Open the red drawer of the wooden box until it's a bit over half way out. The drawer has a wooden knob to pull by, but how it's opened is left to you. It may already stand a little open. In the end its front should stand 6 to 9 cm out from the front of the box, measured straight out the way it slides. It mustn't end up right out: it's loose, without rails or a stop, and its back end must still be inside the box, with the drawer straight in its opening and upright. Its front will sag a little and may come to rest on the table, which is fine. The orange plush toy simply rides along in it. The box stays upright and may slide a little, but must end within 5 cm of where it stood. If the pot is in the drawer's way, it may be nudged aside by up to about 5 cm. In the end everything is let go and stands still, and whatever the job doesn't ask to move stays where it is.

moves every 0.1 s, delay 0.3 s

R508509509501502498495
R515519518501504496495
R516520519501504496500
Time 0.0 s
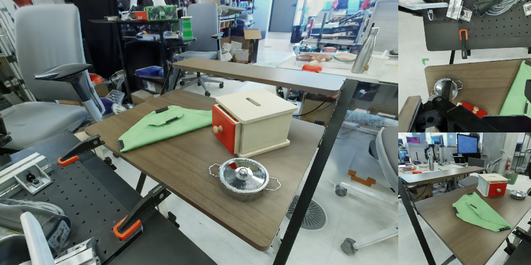C533 R464486326504598481430516569088e379398254

R520526522500505495493
R524528524500506494493
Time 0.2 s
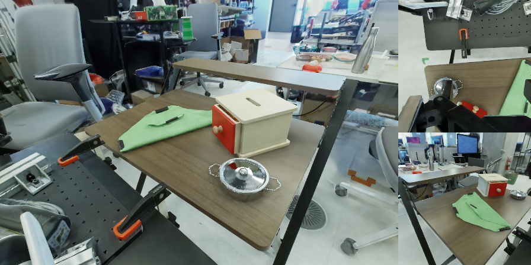C533 R465488328505598482430516570083e380398255

R529531526501507493495
R524524520500506494500
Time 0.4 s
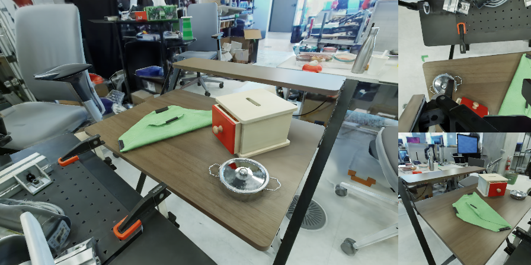C533 R467491331505598483432516571081e383397258

R525525520500506494493
R527525522500506493493
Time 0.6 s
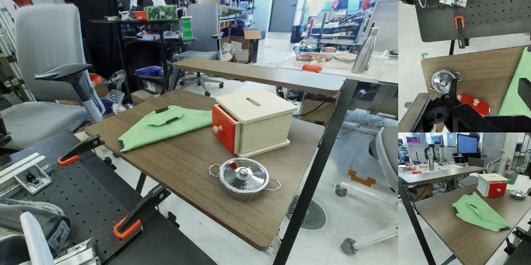C533 R470497336508598484435518574076e387396262

R530527526501507492495
R525521522500505494500
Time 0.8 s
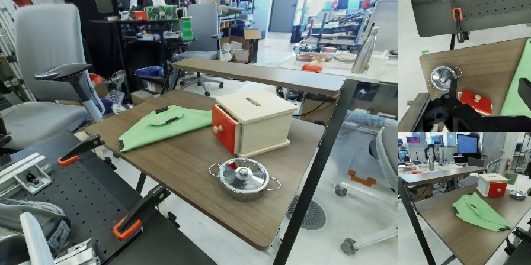C533 R472500337509598484437518575074e389395265

R525523523500505494493
R528525524500506494493
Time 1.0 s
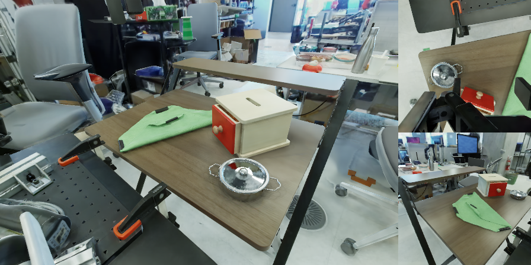C533 R476504341512598485440520577069e392395268

R531529527501507493495
R525523522501506495500
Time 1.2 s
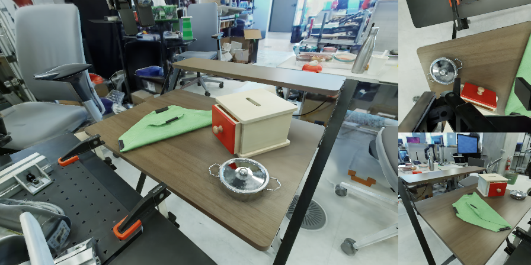C533 R479509344514598485442521579065e397395272

R526526522501506495493
R528528523501506494493
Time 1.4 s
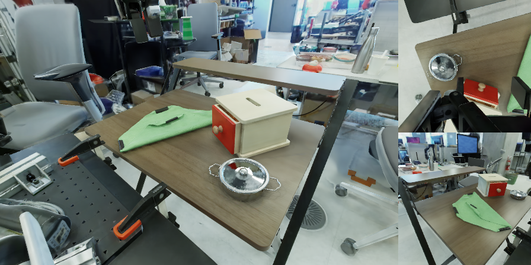C533 R481512346517597485445522580062e400395275

R530531525501506492495
R524526521501505494500
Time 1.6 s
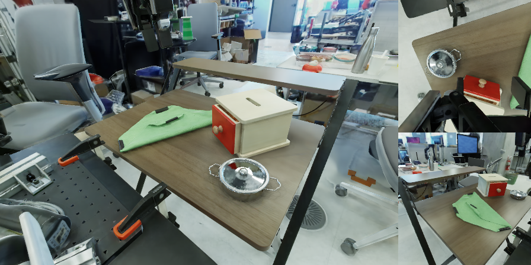C533 R484516349518597485447522582060e404396279

R524529521501505495500
R526531520502506494500
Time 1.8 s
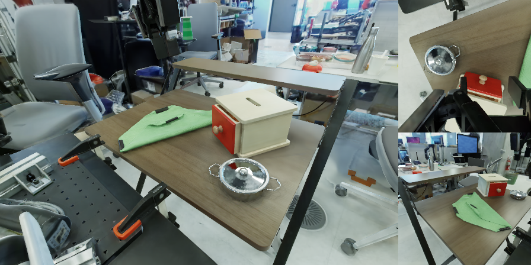C533 R488520352521597485450524583055e408396282

R529533521502507493500
R525529517502506494500
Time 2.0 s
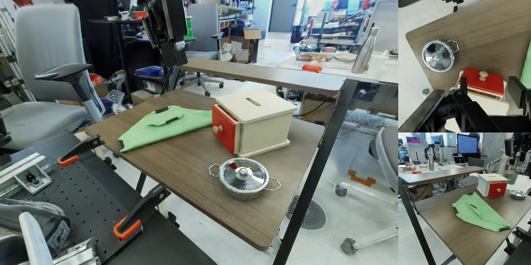C533 R490524354522596485452524584055e413398285

R522528514501505495500
R521524510501504496500
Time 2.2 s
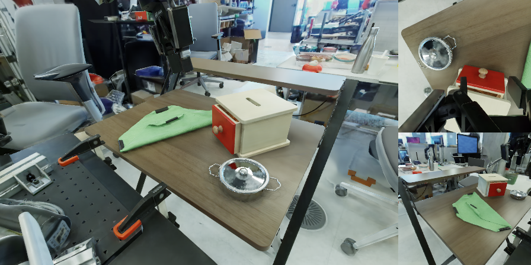C533 R493529357525596485455525586055e417399289

R519521508501504496500
R517518506502503496500
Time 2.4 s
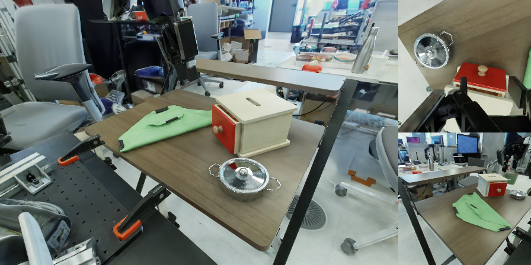C533 R495533358526595485458525587055e421401292

R515515506501503496500
R513512505501502496500
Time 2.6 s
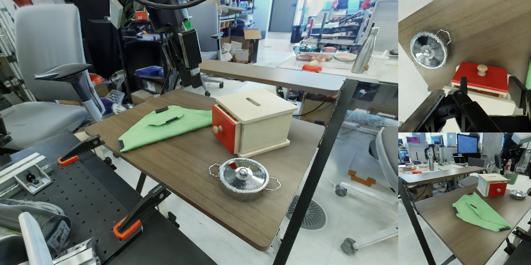C533 R497537359527595485460526588055e423403294

R512510505501502496500
R511508506501502497500
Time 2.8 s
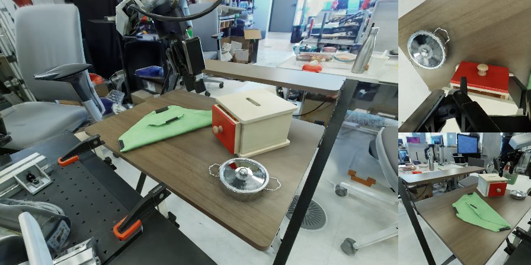C533 R499540359528595485462526589055e426404295

R510508505501502497500
R510508506501502497500
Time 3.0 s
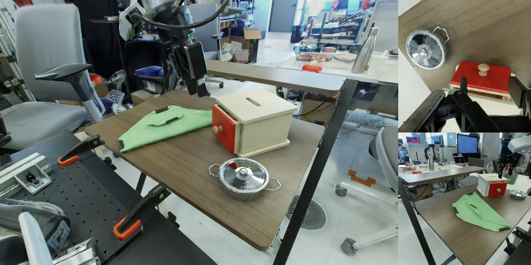C533 R499541359529595485462526589055e427405296

R509506505501501497500
R508504505
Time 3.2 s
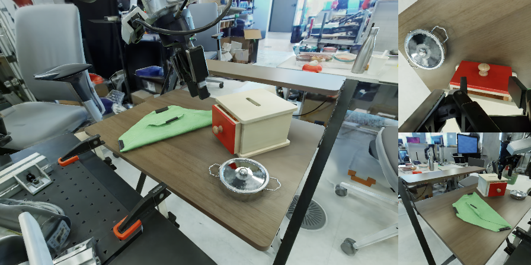C533 R500543360529594485464525590055e428406297

R507501504
R506500504
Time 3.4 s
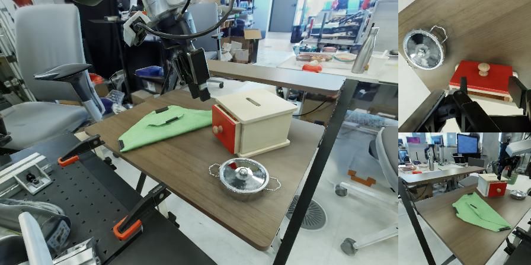C533 R501544360529594485464525590055e429406297

R505499504
R505499504
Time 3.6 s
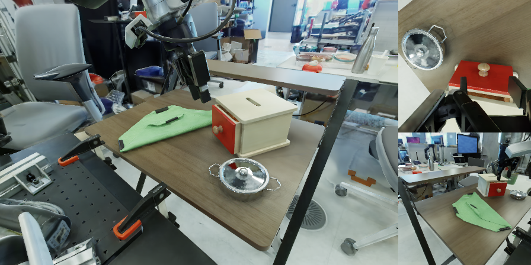C533 R501544360529594485464525590055e429406298

R504500503
R503500502
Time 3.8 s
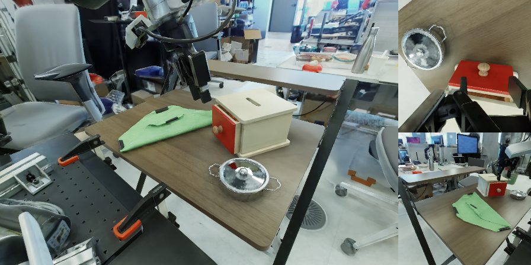C533 R501544360530594485464525590055e429406298

R502500501
hold
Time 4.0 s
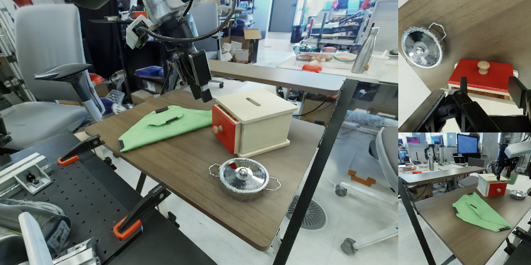C533 R502544361531594485465526590055e429407298

hold
hold
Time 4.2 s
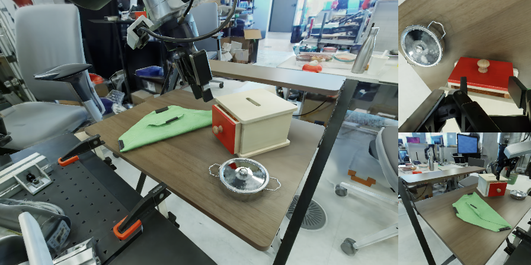C533 R502544361531594485465526590055e429407298

hold
R501511501500500500495
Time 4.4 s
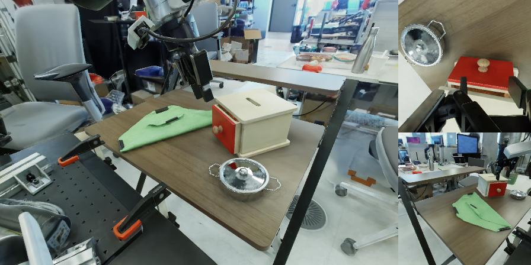C533 R503544361531594485465526590055e429407298

R503523502500500500495
R507536500500500500493
R510543499
R510536500
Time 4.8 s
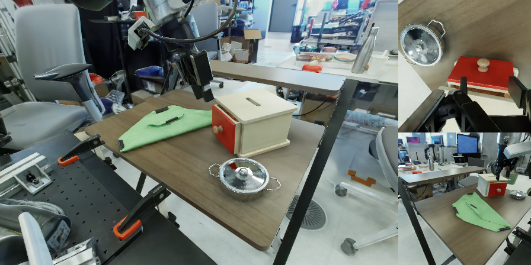C533 R503545361532594486465526590050e430408299

R510532500
R510526501
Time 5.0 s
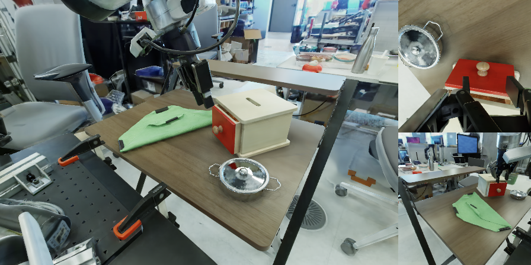C533 R504551360532594486465526590048e433410301

R509522501
R508519500
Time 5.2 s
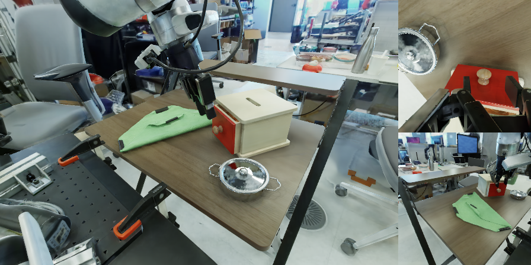C533 R505557360531594485465526590048e436413304

R507516500
R506513500
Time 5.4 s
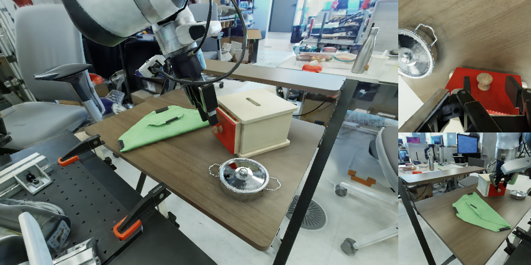C533 R506560360531594485465526590048e438415305

R505510501
R504509501
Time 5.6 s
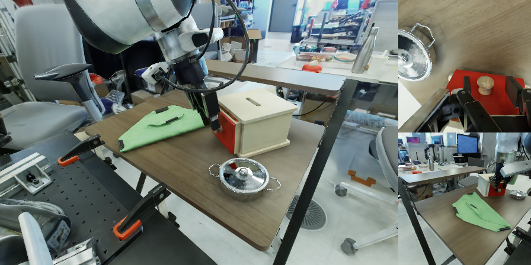C533 R507563359531594485465526590048e439417306

R504509501
R504509500
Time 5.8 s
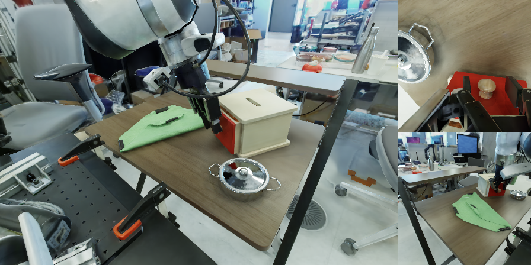C533 R508565359531594485465526590048e440418307

R503507500
R502504500
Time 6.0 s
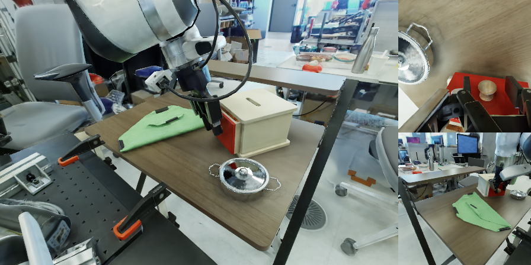C533 R508566359531594485465526590048e441419308

R502502501
hold
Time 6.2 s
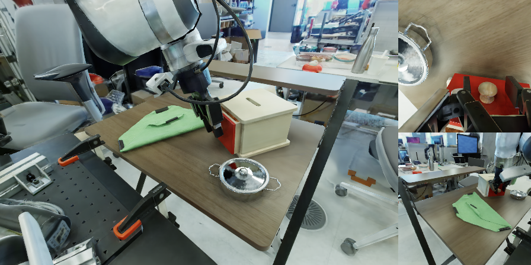C533 R509567359531594485465526590048e442420308

hold
hold
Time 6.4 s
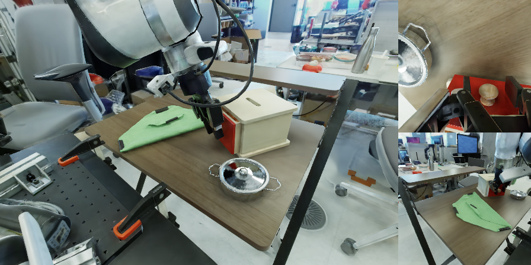C533 R509568359531594485465526590048e442420309

hold
hold
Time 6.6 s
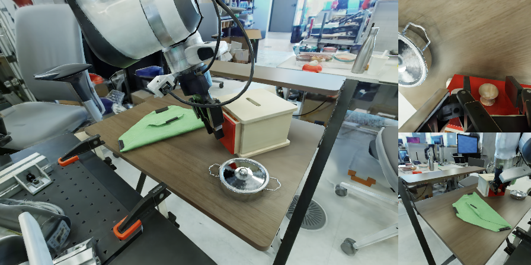C533 R509568359531594485465526590048e442420309

hold
R500500500500500500460
R500500500500500500460
R500500500500500500460
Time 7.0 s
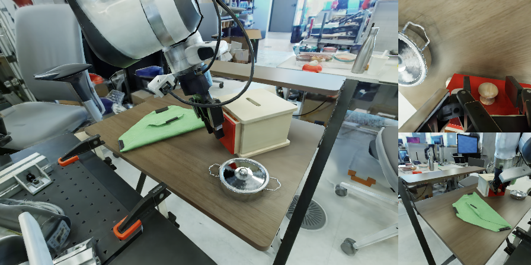C533 R509568359531594485465526590048e442420309

R500500500500500500465
R500500500500500500475
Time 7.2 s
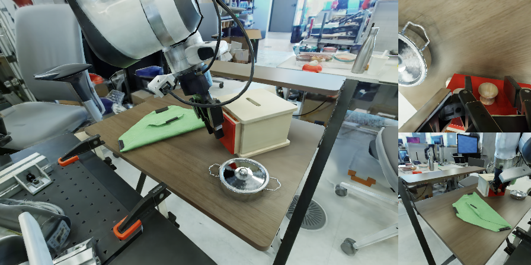C533 R509568359531594485465526590030e442420309

R499500500500500500476
R499500500500500500476
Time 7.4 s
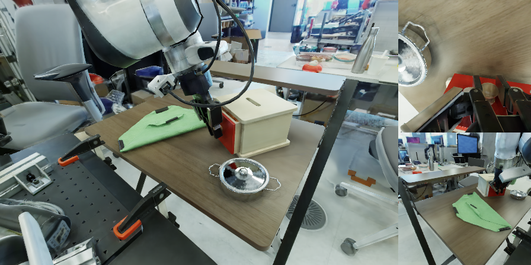C533 R509568359531594485465526590024e442420309

R499500500500500500476
hold
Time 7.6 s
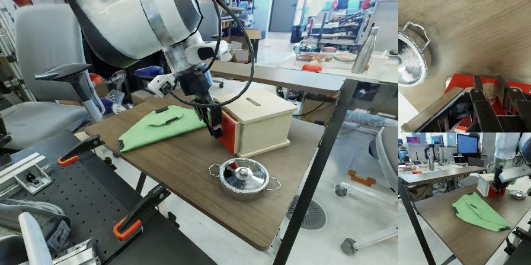C533 R509568359532594485465526590024e442420309

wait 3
R495498498
R491497496
R482497493
R476496490499500501490
R475496489
R474496488
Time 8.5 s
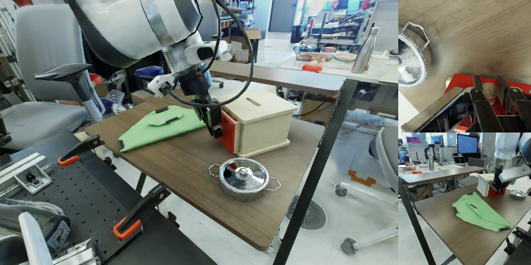C533 R509568359532594486465526590024e442420309

R475496487
R477496487
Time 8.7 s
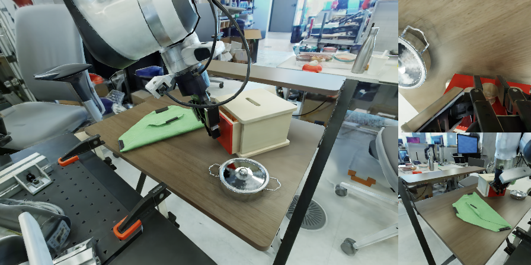C533 R506568359532594485465526590024e441419309

R479495488
R482495489
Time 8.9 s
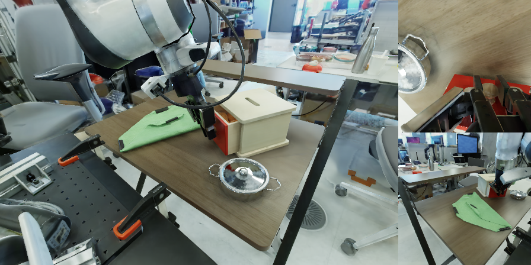C533 R504568358532594485465526590024e440419309

R484494489500500502490
R485494490
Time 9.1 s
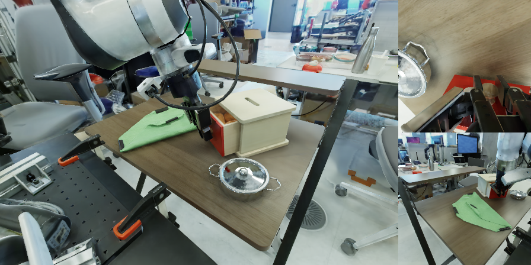C533 R502569357532594485465526590024e439418309

R485494490
R487494491
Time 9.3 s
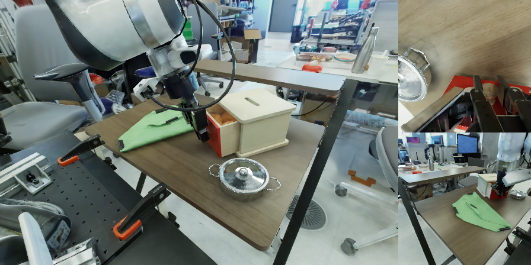C533 R500569357531594485465526590024e439418309

R489493492
R491493493
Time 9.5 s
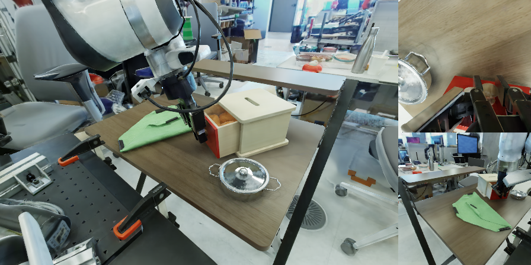C533 R499569356531594485465526590024e439417309

R493493493
R493493494
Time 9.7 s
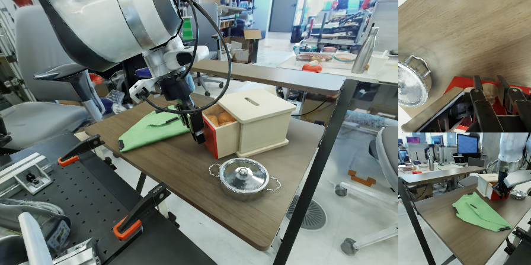C533 R498569356530594485465526590023e438417308

R494492494
R495492495
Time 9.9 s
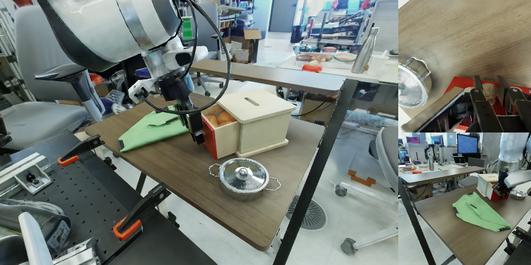C533 R498569356530594485465526590024e438417308

R498492497
R500493499
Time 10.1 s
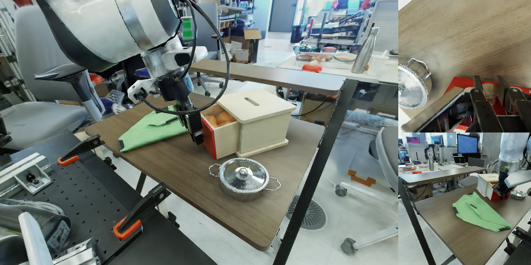C533 R497570355530594485464526590023e438417308

R502495500
R503497500
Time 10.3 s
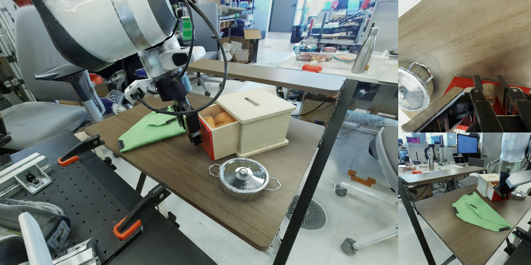C533 R496569354529594485464526590023e437416307

R503498501
R503500501
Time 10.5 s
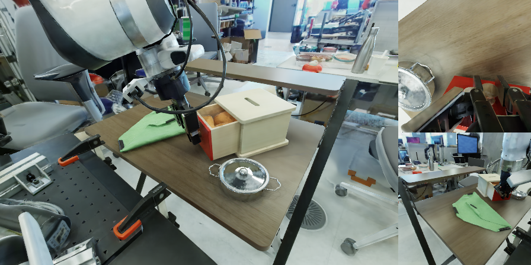C533 R495568354530594485464526590023e437415307

R503500500
R502500500
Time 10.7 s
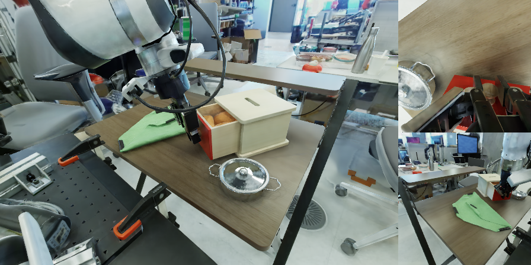C533 R496568354530594485464526590024e437415307

R502500500
R502500501
R502500501
R502501501
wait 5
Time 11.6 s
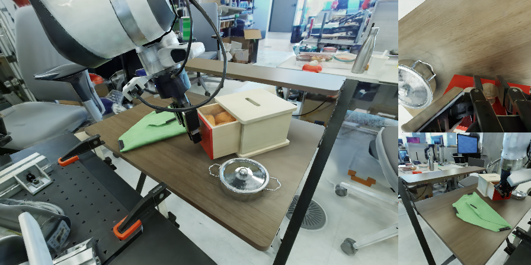C533 R496567354530594485465526590024e437415307

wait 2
R500502500499500500516
R500502500499500500516
R499502500499500500516
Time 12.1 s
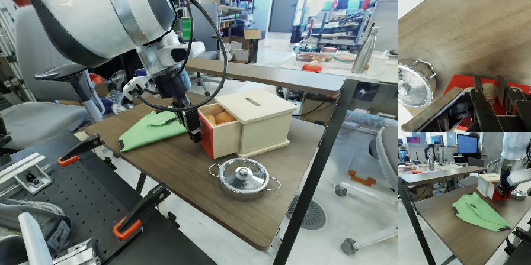C533 R496567354530594485465526590024e437415307

R498503500500500501509
R496503500
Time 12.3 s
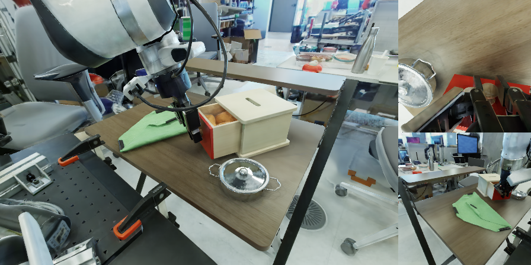C533 R497567354531594485465526590035e437415307

R496503500
R496503500
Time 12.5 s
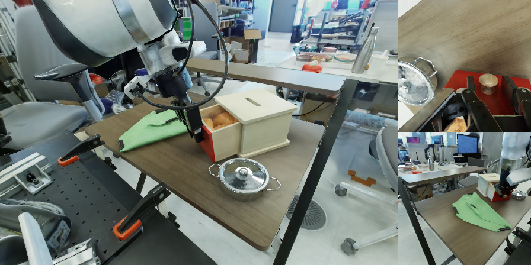C533 R497567354531594485465526590040e437415307

R496503500
R497503500
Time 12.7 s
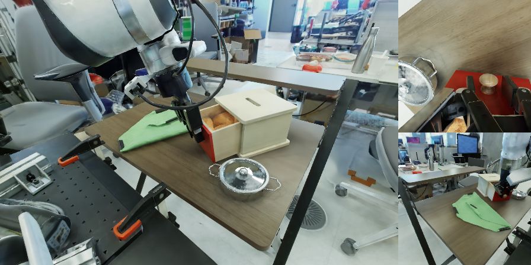C533 R497567354531594485465526590040e437415307

R498502499
hold
R497492501500499500514
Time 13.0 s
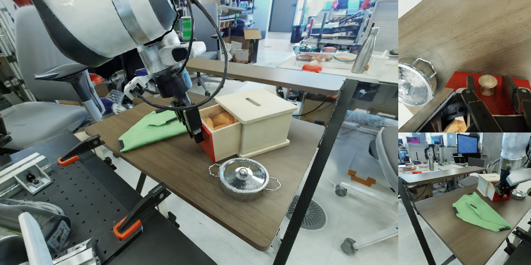C533 R497567354530594484465526590040e437415307

R494483502500499500514
R489465505500499500531
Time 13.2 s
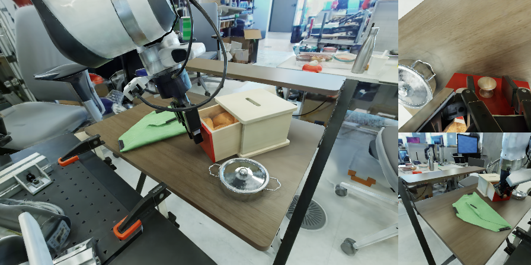C533 R496568354530594484465526590040e437415307

R485447505500499499522
R483438503499499499535
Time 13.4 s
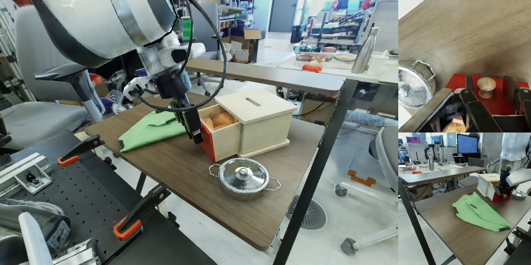C533 R496568355529594485465526590052e437415307

R482436500499499499527
R486452495499499499518
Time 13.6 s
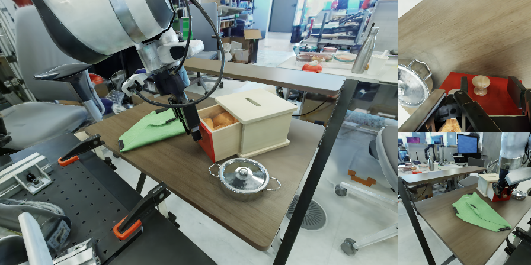C533 R494564357529595485465525590061e434413305

R490470492499499499508
R494485490
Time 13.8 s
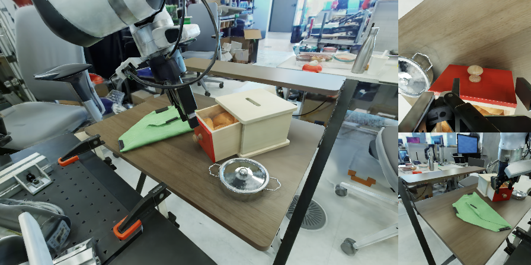C533 R492555359529594485465525590080e430409302

R496493491
R498495493
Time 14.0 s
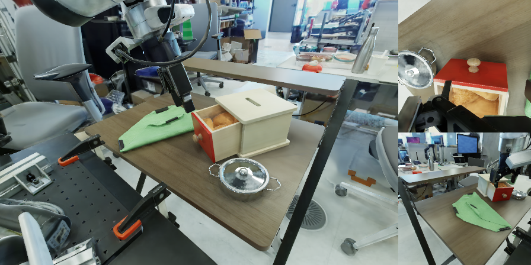C533 R491549360530594485465525590088e427406299

R499494494
R500493495
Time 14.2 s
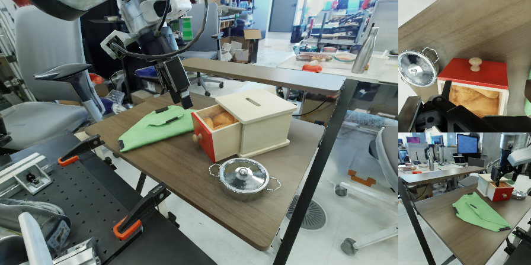C533 R490549359530594485465526590088e426405299

R500494497
R499495498
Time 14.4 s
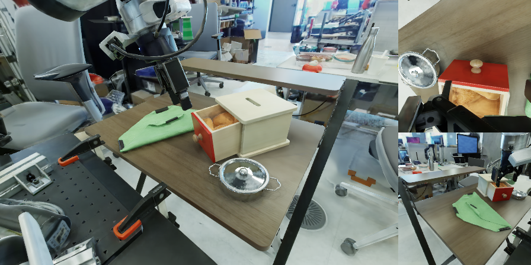C533 R490549358530594485465526590088e426405298

R499498499
hold
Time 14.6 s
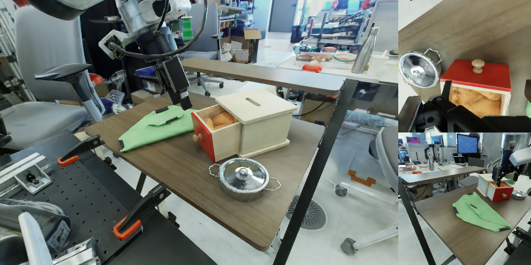C533 R490548357530594484464526590088e425405298

hold
hold
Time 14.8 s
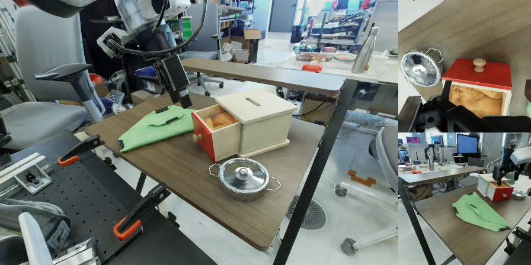C533 R490547357530594484464526590088e425404297

R500501502
R501501502
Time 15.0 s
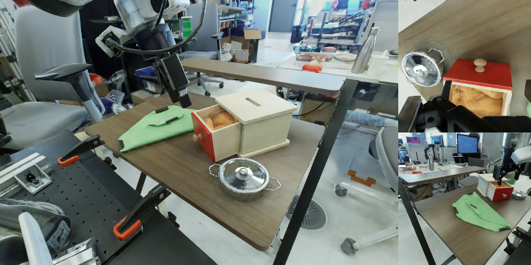C533 R490547357530594484464526590088e424404297

hold
hold
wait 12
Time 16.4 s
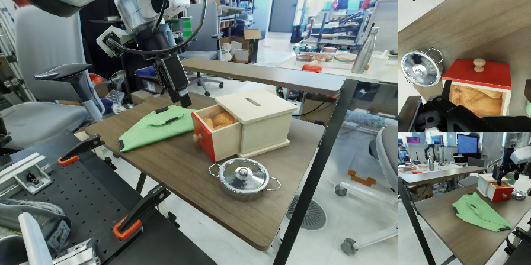C533 R490547357530594485464526590088e425404297

done
